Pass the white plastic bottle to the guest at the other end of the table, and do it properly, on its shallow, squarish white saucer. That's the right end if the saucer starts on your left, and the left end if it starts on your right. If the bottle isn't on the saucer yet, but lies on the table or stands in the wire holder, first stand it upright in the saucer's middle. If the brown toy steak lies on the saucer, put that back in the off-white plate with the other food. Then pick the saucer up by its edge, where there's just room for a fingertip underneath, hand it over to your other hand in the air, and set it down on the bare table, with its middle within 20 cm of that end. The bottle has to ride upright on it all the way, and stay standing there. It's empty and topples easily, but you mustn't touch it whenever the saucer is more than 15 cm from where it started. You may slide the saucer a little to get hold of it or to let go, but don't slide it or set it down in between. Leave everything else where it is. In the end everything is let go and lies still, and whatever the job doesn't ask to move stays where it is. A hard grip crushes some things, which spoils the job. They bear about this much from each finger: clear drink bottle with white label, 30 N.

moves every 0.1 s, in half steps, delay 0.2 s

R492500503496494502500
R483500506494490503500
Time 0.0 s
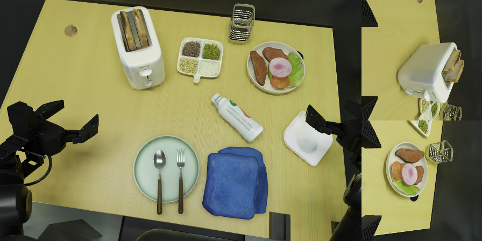C571 R604662320491558581599501511108e581655202 L431664320532557576592501461108e412650193

R465498516487478507495
R448498522481468512495
R443492530477462510491
R431494531473458513493
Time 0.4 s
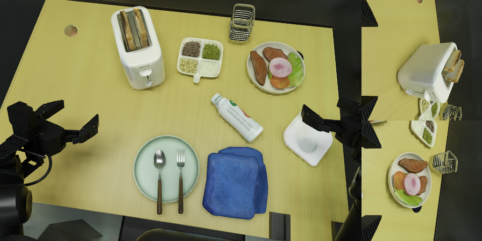C571 R597663322476564573597509525105e589651209 L431664320532557576592501461108e412650193

R431492531473456513492
R431494529473456511495
R428502522470462499495
R423508516469468489500
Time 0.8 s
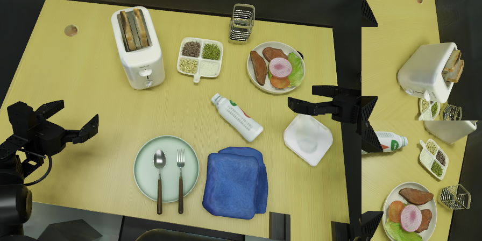C571 R581662328449572547583526550096e603638225 L431664320532557576592501461108e412650193

R414516505469472477500
R411518493470474467500
R449512497481488474500e535372567
R447514492476490464500e508344594
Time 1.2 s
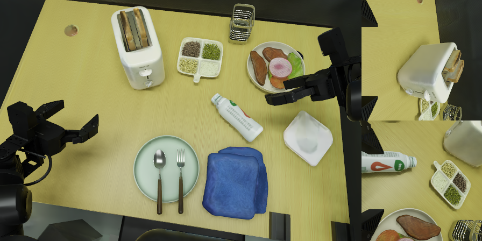C571 R564666329450584520573529561093e607622243 L431664320532557576592501461108e412650193

R422520484469484451500e453326630
R414522483466480447500e408332640
R420518486466480443500e368344637
R456508501479486454500e377386597
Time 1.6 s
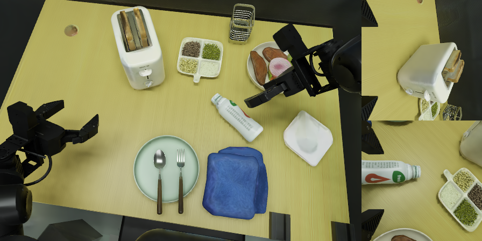C571 R550672326464593502572526564093e603604258 L431664320532557576592501461108e412650193

R483500512491492469500e413436551
R503502508497498486500
hold
hold
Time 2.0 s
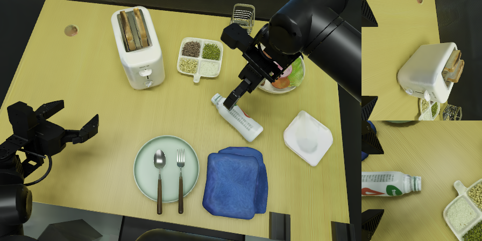C571 R543673325485598490572518567093e587588272 L431664320532557576592501461108e412650193

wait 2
R500508500
R498518500
R498542496
R498558496500502500500
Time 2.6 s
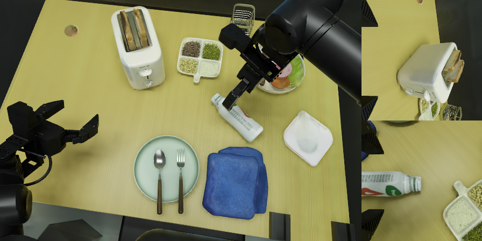C571 R543674326486598490572518567093e586588272 L431664320532557576592501461108e412650193

R497562494e494512501
R495552494e492500503
R504540498
R502520500
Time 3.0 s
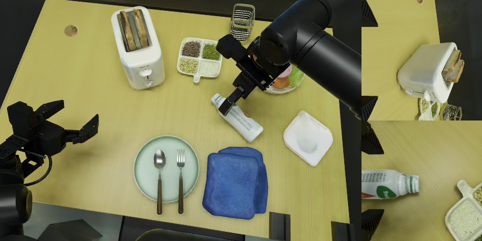C571 R542684325484598490573519566093e586591272 L431664320532557576592501461108e412650193

R498518498500500498494
R496520498500502498494
R496524496500500498489e494494503
R494518497500500500492e496490502
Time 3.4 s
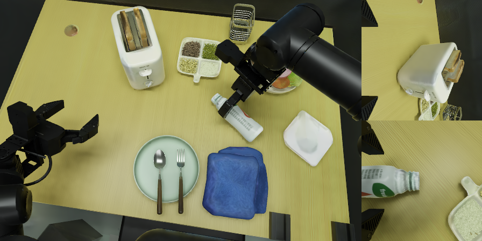C571 R542689325486598490574517565090e585592273 L431664320532557576592501461108e412650193

R504514502502500498495
R502510502
R500512498
R500514498
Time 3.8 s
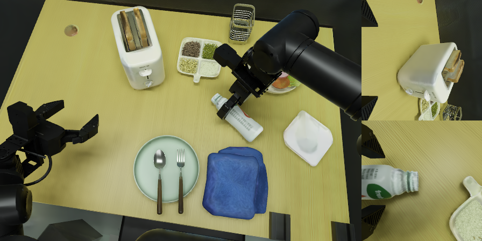C571 R541692324485598490574518565082e584592273 L431664320532557576592501461108e412650193

R500514498e494494503
R500508500500498498494e494490503
R504502502500498498494
R498500500500500500488
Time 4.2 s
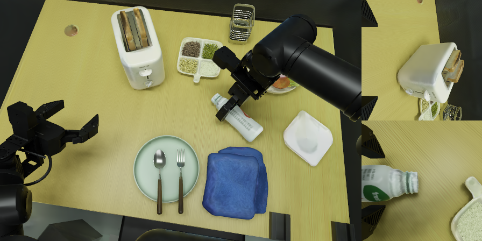C571 R541694324485598490574518565081e584592273 L431664320532557576592501461108e412650193

R500500498500500500488
R500500500500500500488
R500500500500500500488
R498500500500500500488
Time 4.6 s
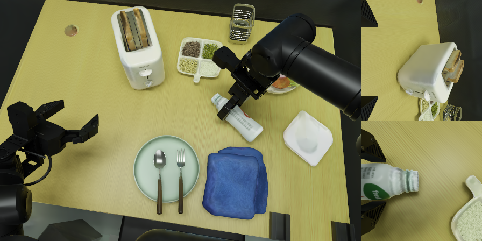C571 R541694324486598490573518566067e583591273 L431664320532557576592501461108e412650193

R498500500500500500488
R498500500500500500492
R498500498500500500494
R498500498500500500494
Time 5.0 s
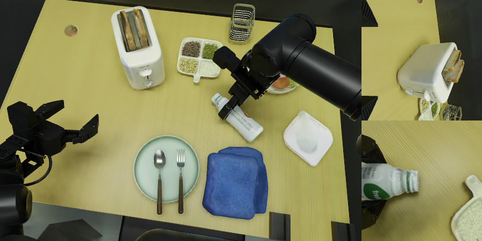C571 R541694324486598490574518565060e583591273 L431664320532557576592501461108e412650193

R500500500500500500504
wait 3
R500494500
R500490500
R500472502504500502500
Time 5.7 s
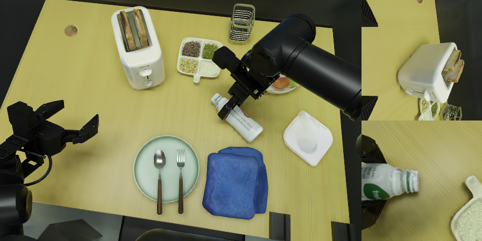C571 R541694324486598490574518565060e584591273 L431664320532557576592501461108e412650193

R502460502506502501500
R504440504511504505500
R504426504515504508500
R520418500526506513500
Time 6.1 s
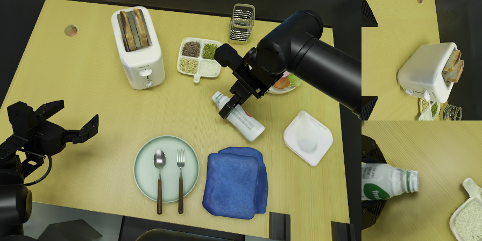C571 R541687324484599494574516565060e590588270 L431664320532557576592501461108e412650193

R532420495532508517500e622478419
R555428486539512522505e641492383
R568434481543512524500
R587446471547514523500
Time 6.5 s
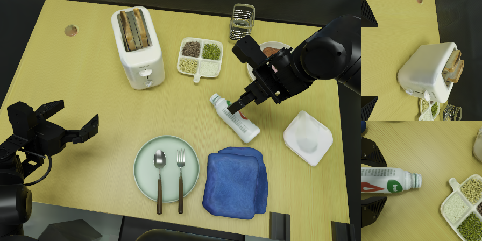C571 R546671323473595517576511564054e609586257 L431664320532557576592501461108e412650193

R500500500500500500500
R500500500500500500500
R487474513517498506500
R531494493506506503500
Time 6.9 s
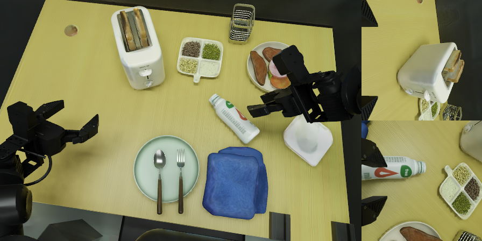C571 R554667322468590530578507562052e623586241 L431664320532557576592501461108e412650193

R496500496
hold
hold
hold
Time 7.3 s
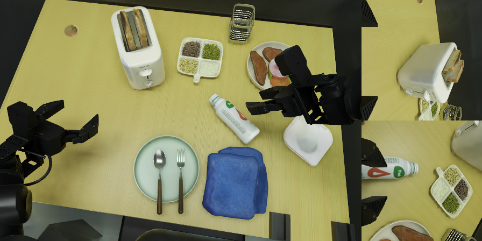C571 R555665322466587535579506562052e624587239 L431664320532557576592501461108e412650193

R496504500496498496514
R490508501491498495500
R474518505483496490510
R470528505474496485500
R458532506468494481514
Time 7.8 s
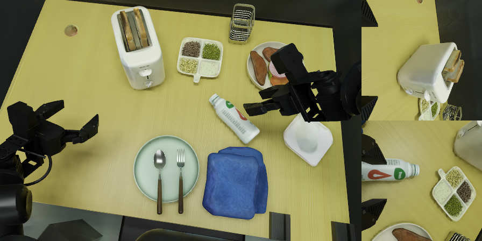C571 R553667322469591528578507562064e619586246 L431664320532557576592501461108e412650193

R457536511465492477514
R457534511468492479521
R458530506470494483514
R477522506480496486512
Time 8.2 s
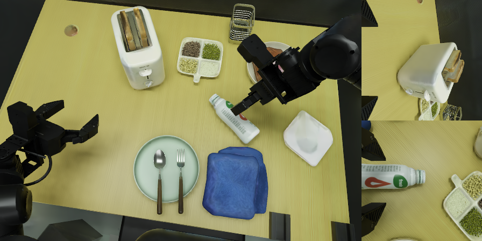C571 R544674323481598503576512564079e602584263 L431664320532557576592501461108e412650193

R485514506487498491507
R496506502494500497500e469480513
Re488482505
R508500501
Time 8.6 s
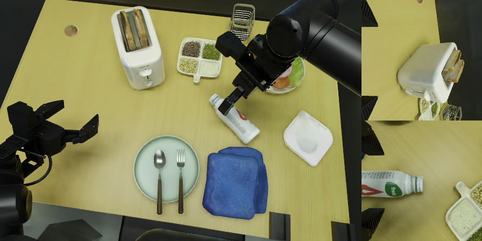C571 R540677323486599492575516564092e587583272 L431664320532557576592501461108e412650193

hold
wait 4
R498508500
R498516498
R498536496
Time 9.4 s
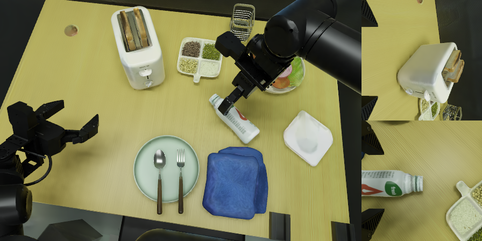C571 R541677324487599493575515564092e586582273 L431664320532557576592501461108e412650193

R498550498500502498500
R500536496e490504503
R500530498e492502503
R502530500
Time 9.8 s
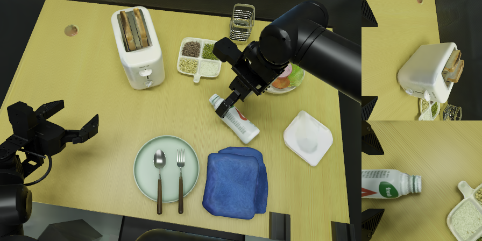C571 R540685323487599492576515563092e585584273 L431664320532557576592501461108e412650193

R500534496
R500530496500502500493
R498522498500502500493
R500518500500502498490
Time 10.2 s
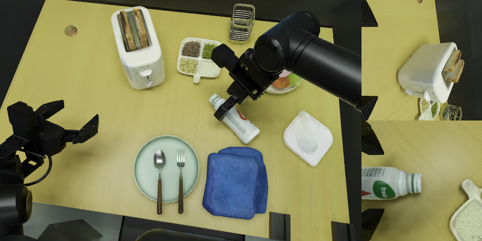C571 R539690323487599493576515563091e584586273 L431664320532557576592501461108e412650193

R502516500500500498493
R502516500
R500516498
R498516498
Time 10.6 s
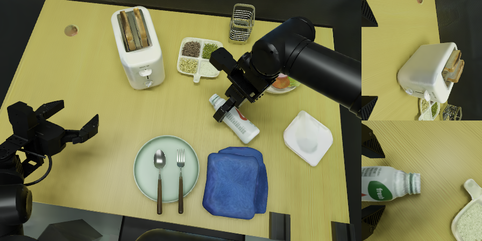C571 R539693323488599493576514563081e584588273 L431664320532557576592501461108e412650193

R500512500
R502506500500500500493
R502502500500500500493
R502502500500500500486
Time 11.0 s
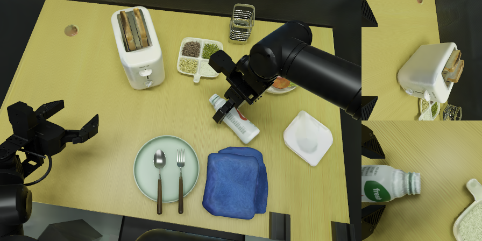C571 R539695322488599493576514563080e583589273 L431664320532557576592501461108e412650193

R502502500500502500486
R502502500500502500486
R502500502500500500486
R502498502500500500487
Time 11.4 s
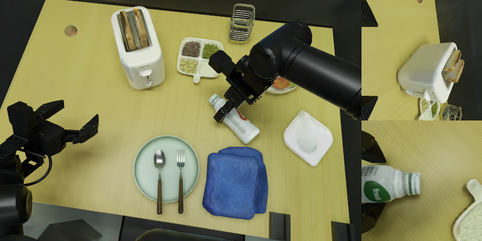C571 R539695322487599492576515563063e583589273 L431664320532557576592501461108e412650193

R500498502500500500490
R500500500500500500493
R500500500500500500493
hold
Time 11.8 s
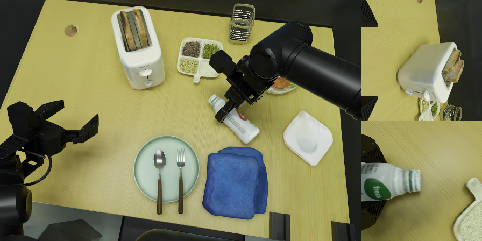C571 R539695322487599492576515563060e583589273 L431664320532557576592501461108e412650193

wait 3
R500494500
R500488500
R500472502504500502490
R502460504506502501490
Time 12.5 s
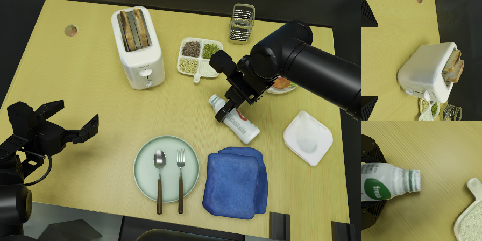C571 R539694322487599492576515563060e585588273 L431664320532557576592501461108e412650193

R504442504511504505490
R504428504515504508490
R520420502526506513490
R532420497532506517490
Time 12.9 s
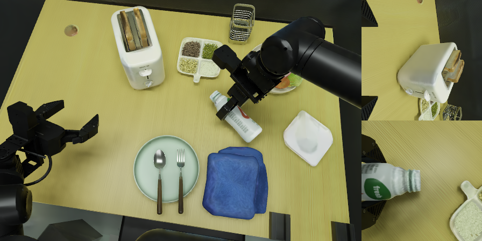C571 R539686322485599498577513562060e591585270 L431664320532557576592501461108e412650193

R555428486538508520490
R567432483543510524490
R584442475545512525490
R587450469547512525490
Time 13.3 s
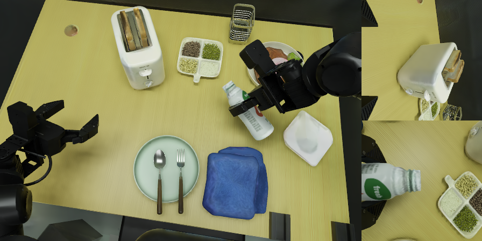C571 R549668322472592527579506560060e616583246 L431664320532557576592501461108e412650193

R593456464547512525490e569522292
R593460462545512527490
R595476462545512527490
R594494460543512526490
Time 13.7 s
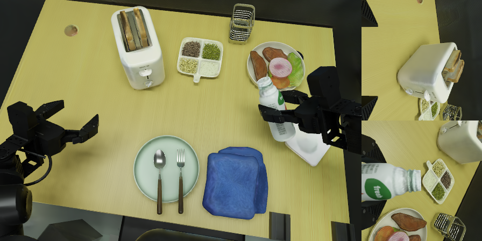C571 R567656318459568561583500556060e632586211 L431664320532557576592501461108e412650193

R590516458539514524490
R559522470522510514490
R555528472520508514490
R537506486521504512490
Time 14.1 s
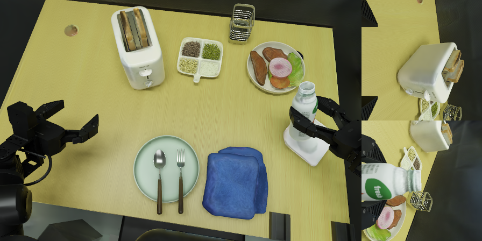C571 R584655313456542580587499548060e633585190 L431664320532557576592501461108e412650193

R552534474520506514490
R531512487519502512490
R546534477519504512490
R531512487519504510490
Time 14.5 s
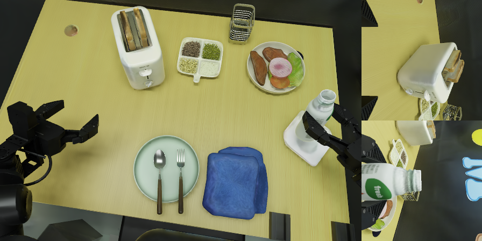C571 R593656311457522587590499545060e633588194 L431664320532557576592501461108e412650193

R536532480513504509490
R545514485524506514490
R532524483517504510490
R512526485509500505490
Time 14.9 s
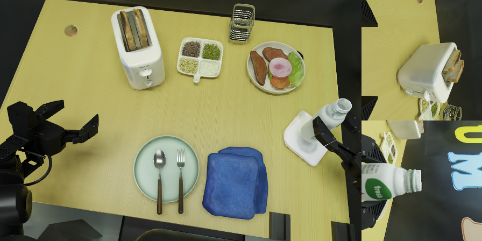C571 R603655309460501592592500540060e633596203 L431664320532557576592501461108e412650193

R507512491
R500508496
R498504496
R498502498
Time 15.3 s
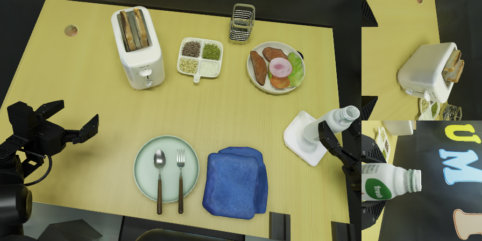C571 R605658307461496592592501540060e631602209 L431664320532557576592501461108e412650193

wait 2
R498508498
R498514498
R498522496
R500526496
R500526496
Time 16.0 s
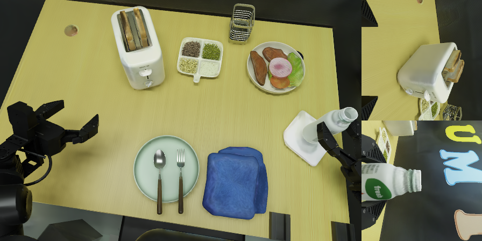C571 R604660307460496592592501540060e630604210 L431664320532557576592501461108e412650193

R498516496
R498512498e497512490
R500514498e497516488
R504514498500500502490
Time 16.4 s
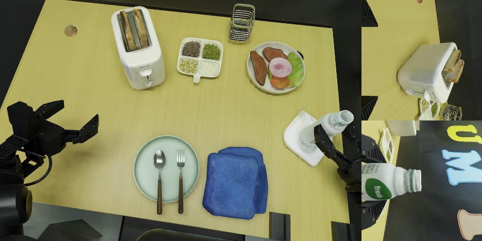C571 R604664307460497592592501540060e629607212 L431664320532557576592501461108e412650193

R502514498
R498510500
R500508502
R500504502500500500533
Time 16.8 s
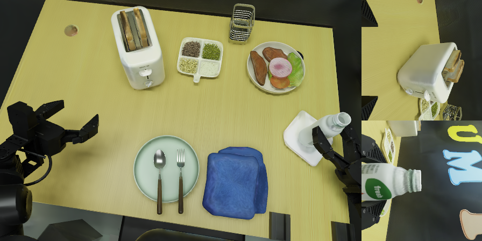C571 R604666306460496592592502540060e628610211 L431664320532557576592501461108e412650193

R500502500500500500533e501502490
R500500500500500500526e501500490
R502498500500500500511
hold
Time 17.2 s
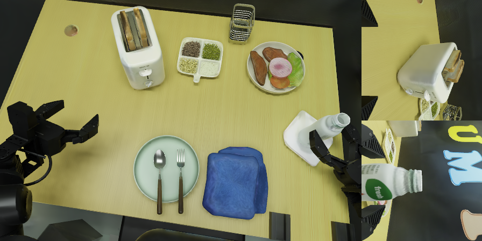C571 R604667306460496591592502540086e628611211 L431664320532557576592501461108e412650193

hold
hold
hold
hold
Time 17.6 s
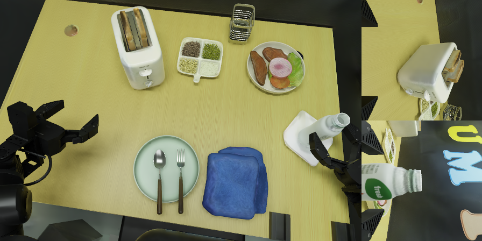C571 R604667306460496591591502540092e628611210 L431664320532557576592501461108e412650193

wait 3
R503500492
R506500483
R515500466
R521502454
R524508445499498492500
R524510445499496486500e505494467
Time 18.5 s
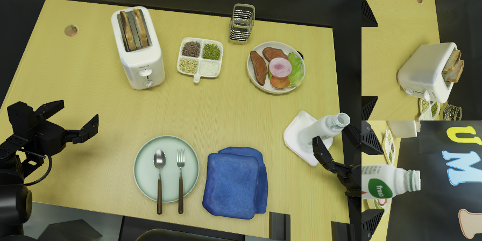C571 R607666301460496591591502540092e629610208 L431664320532557576592501461108e412650193

R528514457499492472491e505492471
R527514467502490460491
R530516481503488451484
R527516489503486447488
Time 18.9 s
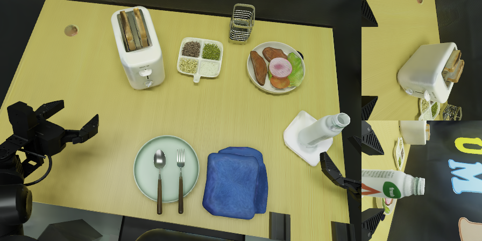C571 R610669291454504589587485546086e630608203 L431664320532557576592501461108e412650193

R530512495504486445484
R530508497506486445489
R530506497506486445485
R528504497506486445489
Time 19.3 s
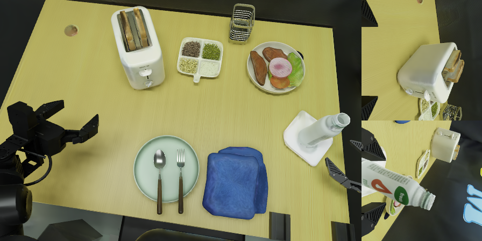C571 R614674288448522582569454556069e631601202 L431664320532557576592501461108e412650193

R524502499509484449484
R522502500511482451489
R522506500513476454484
R520508500516472458488
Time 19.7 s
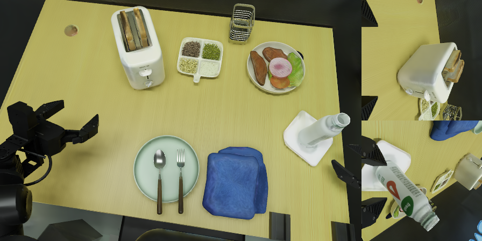C571 R619678285450540577537430561052e633593200 L431664320532557576592501461108e412650193

R523514504520468462482
R519516504523464465487
R519518506521462466483
R517520508521462466488
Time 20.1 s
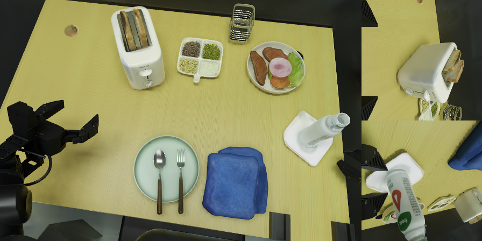C571 R622682283444547569500417556034e633593202 L431664320532557576592501461108e412650193

R511520513521466472487
R505522512518470476492
R499518510512478483495
R497512510509486489500
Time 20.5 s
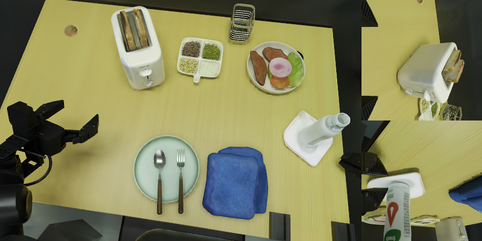C571 R625686283439552560471415543020e632596208 L431664320532557576592501461108e412650193

R497506506506494495500
R494500505
R496498500
hold
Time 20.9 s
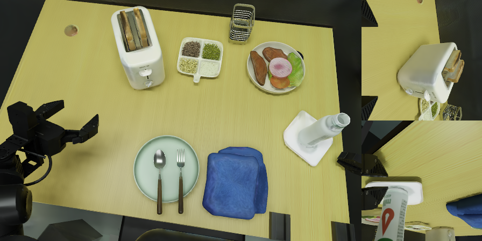C571 R625689284438553558461415536017e632597210 L431664320532557576592501461108e412650193

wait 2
R496502502
R492508505
R485518512
R478528516
R476526519
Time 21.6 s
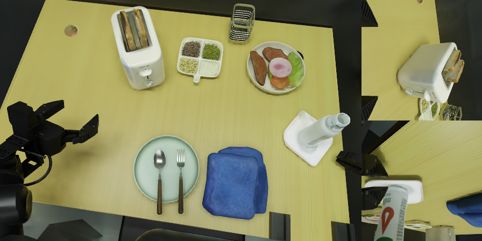C571 R624690285438552559461415535017e632598210 L431664320532557576592501461108e412650193

R480522516
R487514509
R487508509
R487504509
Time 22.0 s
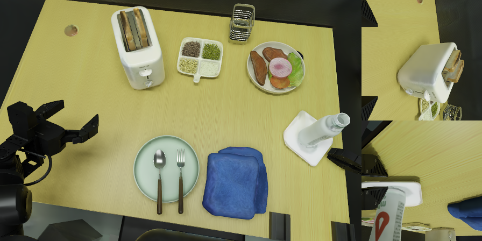C571 R620694289438552558461415535017e631600212 L431664320532557576592501461108e412650193

R487502509
R489502511
R487502513
R487502511
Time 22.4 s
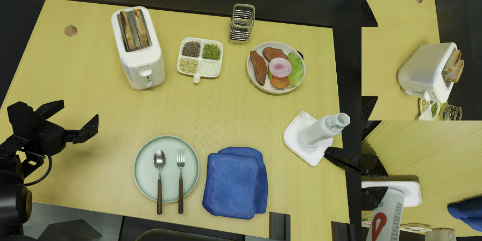C571 R619694290438553558461415536017e631601212 L431664320532557576592501461108e412650193

R489502509
R489502509
R491502507498500500491
R494504503498500500491
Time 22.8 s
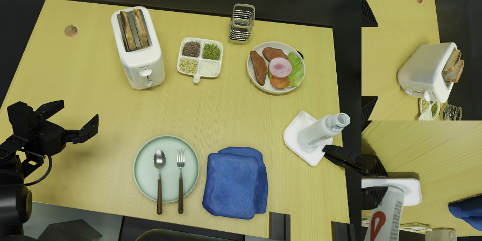C571 R617694291438553558462415536017e631601213 L431664320532557576592501461108e412650193

R496502502500500500485
R496502502500500500490
R496502502500500500495
R498502500500500500495
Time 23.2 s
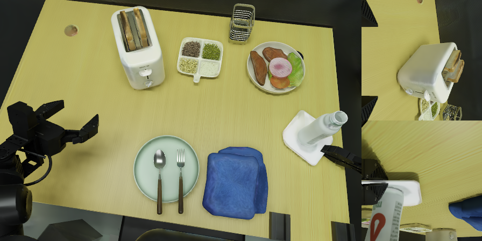C571 R617694292438553558462415536005e631601213 L431664320532557576592501461108e412650193

R498502500500500500495
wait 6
R500500500505500506495
R500498500509500511495
R500494500516500518495 Le485492495
R500490500523500524495 Le483490496
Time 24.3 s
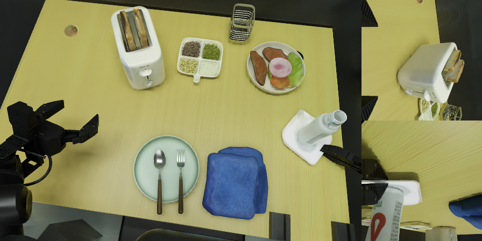C571 R616694292436548560465412533005e630604215 L431664320532557576592501461108e412650193

R498486500518500520500 L494502499
R498480500514502515500
R496462504511502509500 L510500497504504504500
R488456505504502504497 L517500494509508507500
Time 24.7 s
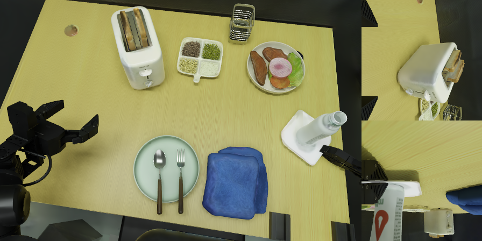C571 R615692292431532565477405522003e628608217 L431664320532557576592501461108e411649191

R475446511 L539504484514516517489
R463438514 L554504476521524524489e464446441
R443438516 L575508466527532527480e457432438
R432442519 L580514459529534531484
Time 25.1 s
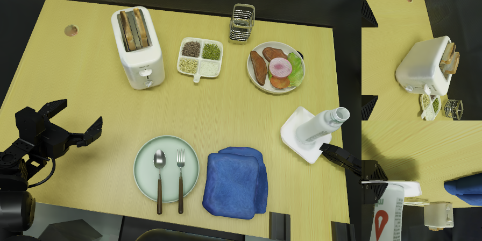C571 R609685293431531565478405522003e630603212 L437662318534551579586517452101e408644185

R414448519 L586516457529536531479
R406454520 L584512459529536531485
R395460519 L582512461529536531480
R393466517502502504497 L582508461531536531486
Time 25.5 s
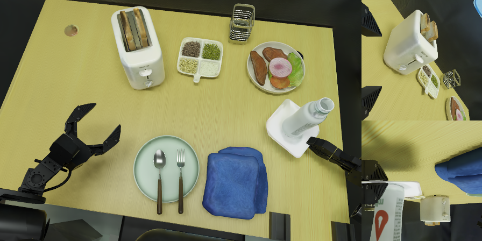C571 R593678296431531565478405521003e633595205 L452663311542541581564551442078e400633178

R389472516502504504497 L582506461531534531480
R387478514502504504497 L582506461531534529486
R385482512 L585504463531536529480
R381482515502504504497 L581504463531536531485
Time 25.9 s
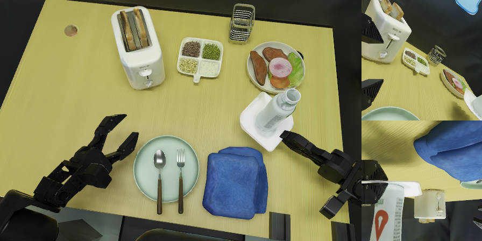C571 R571674300433531568478405522003e633594204 L469664304553533578532578446056e392628182

R379482515502504504497 L581498467533536529480
R378482511500502504497 L581498469531534527486
R389484512500502504497 L577502484527530523486
R397484513503502506497e484556518 L574506496524528522492
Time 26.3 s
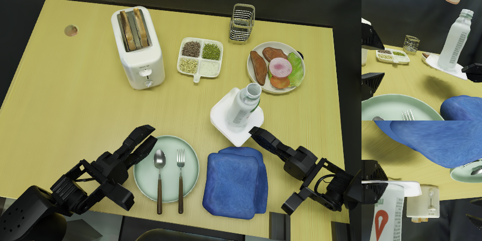C571 R550673303435531569478405522003e632598206 L482665299563530572502592460038e388629190

R416486509e483554512 L560508512520522516494
R434486507502502504497 L550508521513516509500
R457488509 L534508519507510505500
R468486505 L522504514504506502500
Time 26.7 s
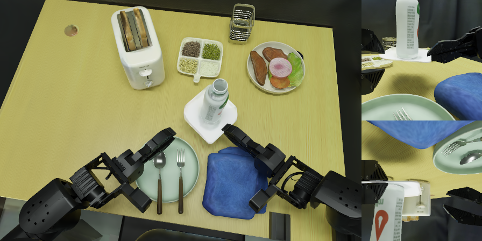C571 R532672305436530570480405523003e629607210 L495667300570529565481596477027e387634200

R486488505 L511500505
R494490505 L506498499
R500492504 L504498496
R500492504 L504498496
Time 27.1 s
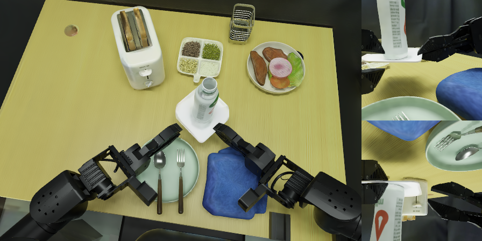C571 R526671305436530571480405523003e628611211 L498668303571529564478596481026e389638206

R500492504 L504498496
R500492504 L504498496
R500492504 L502498496
R500492504
R502494502
R502496502
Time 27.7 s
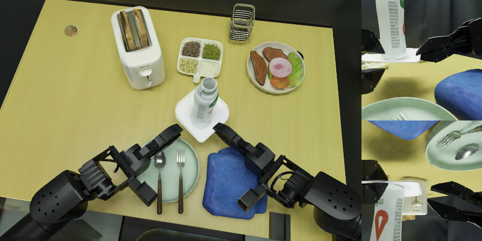C571 R526671305436530571480404522003e628611212 L499668302572529563478596481026e389638206

hold
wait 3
L504502504
L511502507
L517506510
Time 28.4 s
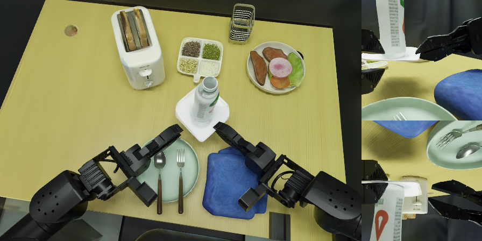C571 R527670306436529571481404522003e628611212 L499668302572528563479596481026e390639206

L519506512
L517506512
L515506510
L511506509
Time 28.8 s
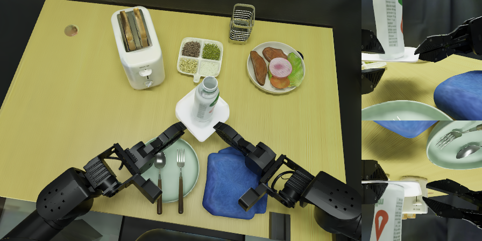C571 R527670306436529571481404522003e628611212 L502669304572528563479596481026e392641208

L511506507
L511506507
L509504505
L507504505500500502495
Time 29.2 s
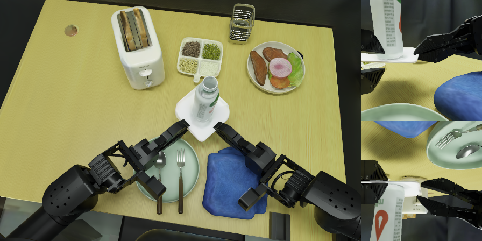C571 R527670306436529571481404522003e628611212 L504669306572528563479596481026e394644209

L507506505500500502495
L506504503500500500475
L502504502500500500477
L502502500500500500486
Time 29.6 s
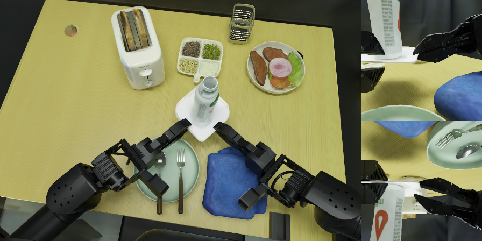C571 R527670306436529571481404522003e628611212 L505670307572529564479596481014e395645210

hold
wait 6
R498502498500502500521
R498502498500502500521
R498502498498500500517
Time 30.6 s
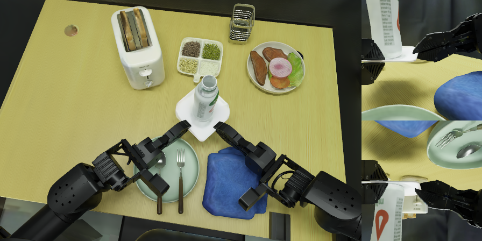C571 R527670306436529571481404521005e628611212 L506670307572529564479596481003e396645210

R502504498498500500507
R504504502
R504504502
hold
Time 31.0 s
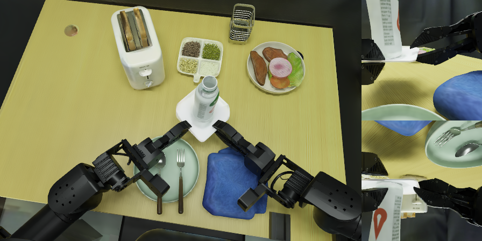C571 R526670306436529571481404522022e628611211 L506670307572529563478596481003e396645210

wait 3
R505500493
R509498489
R518488478 L492500497
R525482467 L483500496
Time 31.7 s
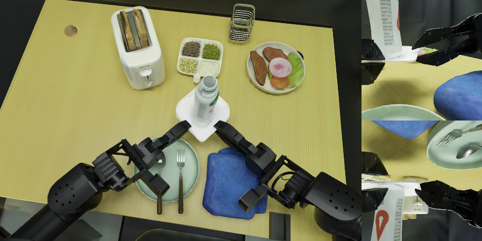C571 R528670305436530571481404522023e629609210 L506670307572529563478596481003e395644210

R539480454 L467502487498498500497
R546476443 L452502483498496500497
R548478443 L433504477498494502497
R543480447 L419504472500492502497
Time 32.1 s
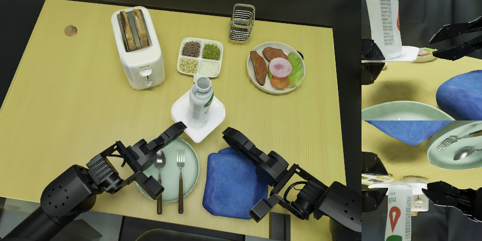C571 R534667298436529571481404522023e631602205 L501670305571528564479596481003e392641208

R530486461 L404506468500492500497
R519490474 L396508465498490502497
R507492487 L390512469496488504497
R500494496 L391510473496488502497
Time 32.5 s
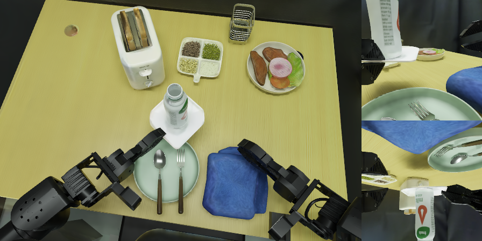C571 R542664288436529571481404522023e633590199 L481670300567528569481596481003e382625197

R496494498 L388512486498486502497
R496496498 L385514492498482502497
R496496498 L383514500498480502497
R496496498 L384514504498480502497
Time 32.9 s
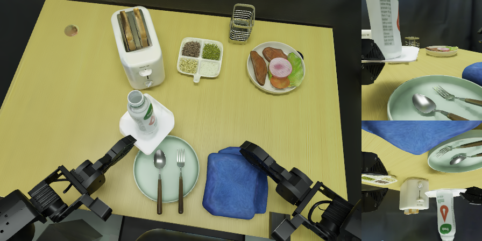C571 R543664288436530571481404522023e633589198 L460670296560528575483596478003e379611186

R496496498 L382512510498478502497
L383512512498476502497
L385514518498476502497
L388516522498474500497
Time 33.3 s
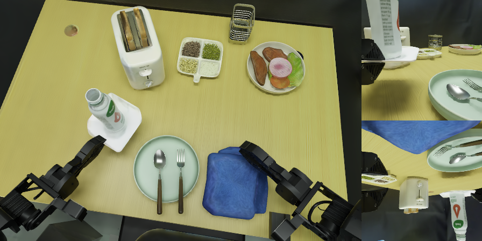C571 R542663288436529571481404522023e633589198 L437672298548528583486596475003e381605179

L389516530500472500497
L389516534500470502497
L392514540500470502497
L394516541500468500497
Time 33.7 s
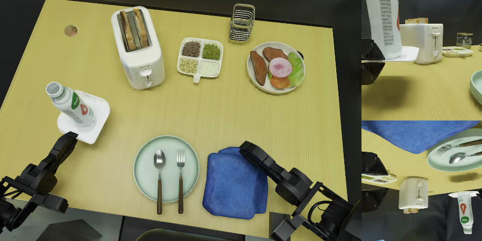C571 R542663288436529571481404522023e633589198 L414675303531529591491596473003e383606178

L394518541500468500497
L398520539500470500497
L409524536500474500497
L419528533500476500497
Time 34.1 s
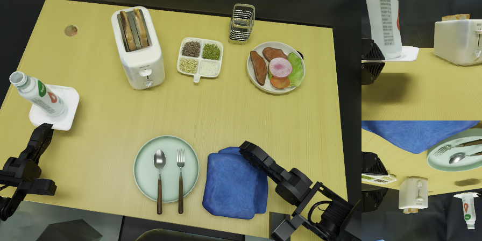C571 R542663288436529571481404522023e633589198 L393678312510529595497596472003e384611179

L434536527498482500497
L444538522498486500497
L461540516498490500497
L473540511
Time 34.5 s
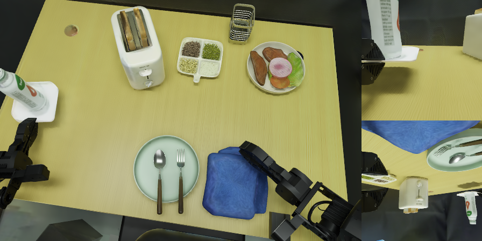C571 R542663288436529571481404522023e633589198 L380683317498529596500596471003e383616183

L486536505
L490532503
L496524500494500499497
L496516500488500499497
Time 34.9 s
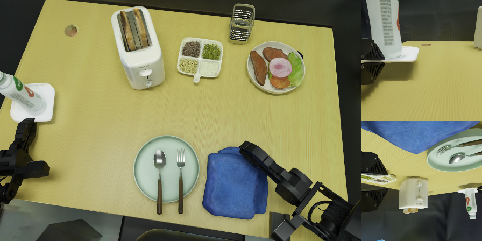C571 R542663288436529571481404522023e633589198 L375691319494529596501596471003e383619188

L498510500490500499497
L498504502494500501497
L498504500
hold
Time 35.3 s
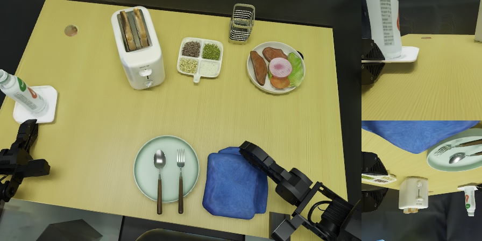C571 R542663288436529571481404522023e633589198 L375693319495535593502594465003e382619189

L496502500
hold
hold
hold
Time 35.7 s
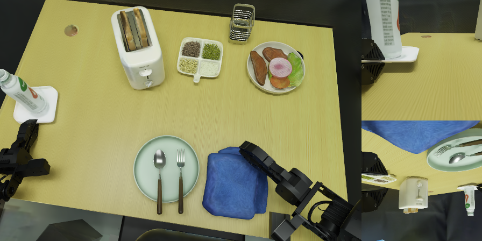C571 R542663288436529571481404522023e633589198 L375693319495536593502593465003e382619189

hold
L500502500
L500504500
L500506500
L502508498
L502508498
L502510496
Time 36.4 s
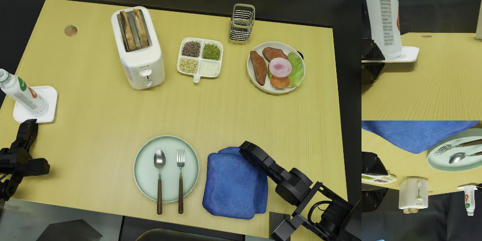C571 R542663288436529571481404522023e633589198 L374694319495535593502594465003e382619190

L502508496
L502508496
L502508496
L500500500
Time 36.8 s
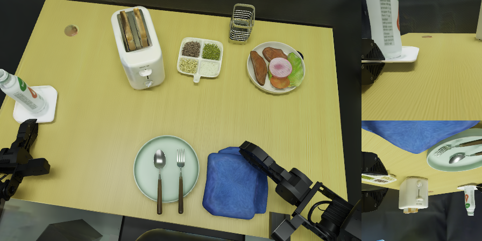C571 R542663288436529571481404522023e633589198 L374694320495535594502594465003e381620190

hold
hold
hold
hold
L500500500498500498514
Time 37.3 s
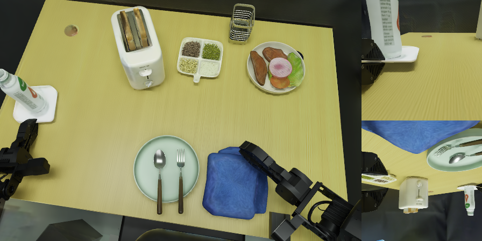C571 R542663288436529571481404522023e633589198 L374694320495536593502593465003e381619190

L500500500494498499506
L500500500484498500510
L502502496478500498506
L502498496484502498506
L499496494490500499500
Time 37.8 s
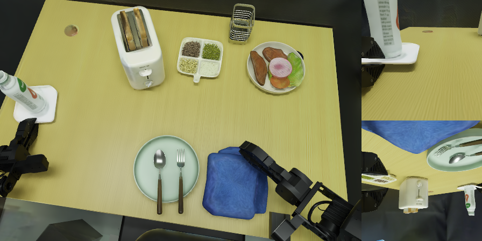C571 R542663288436529571481404522023e633589198 L374694319494545589503589455012e380618190

L499496494
L501496492
L500498482
L501496476
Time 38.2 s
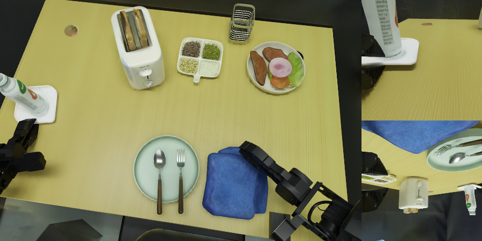C571 R542663288436529571481404522023e633589198 L374694318495549587503587451015e380615189

L502482464
L502470458
L503458449500500500509
L502450445500500500510
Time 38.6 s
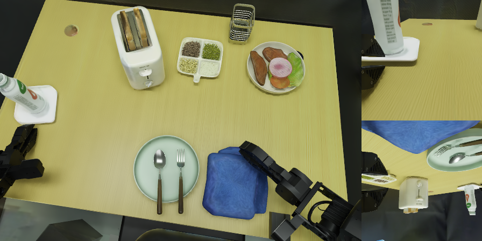C571 R542663288436529571481404522023e633589198 L375692312495549587504587451015e381613184

L502458460500500500509
L499470474500500500505
L501484490
L500496496
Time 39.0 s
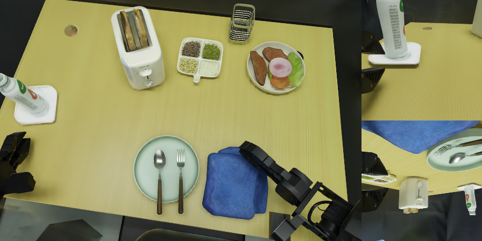C571 R542663288436529571481404522023e633589198 L375683302495549587504587451026e385607175

hold
hold
hold
hold
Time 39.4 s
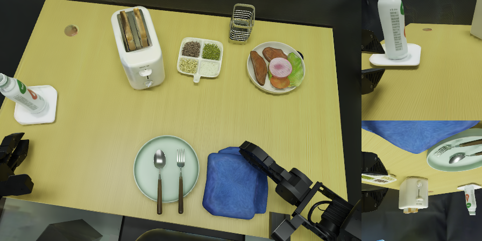C571 R542663288436529571481404522023e633589198 L375683302495549587504587451026e386606174

hold
hold
hold
hold
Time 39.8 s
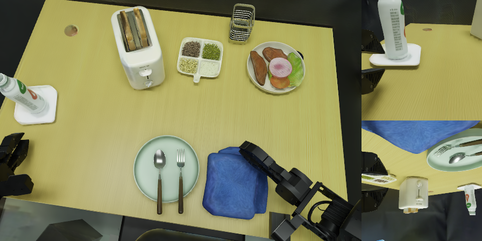C571 R542663288436529571481404522023e633589198 L375683302495549587504587451026e386606174

hold
hold
hold
hold
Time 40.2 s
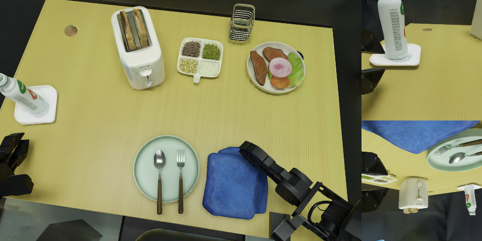C571 R542663288436529571481404522023e633589198 L375683302495549587504587451026e386606174

done
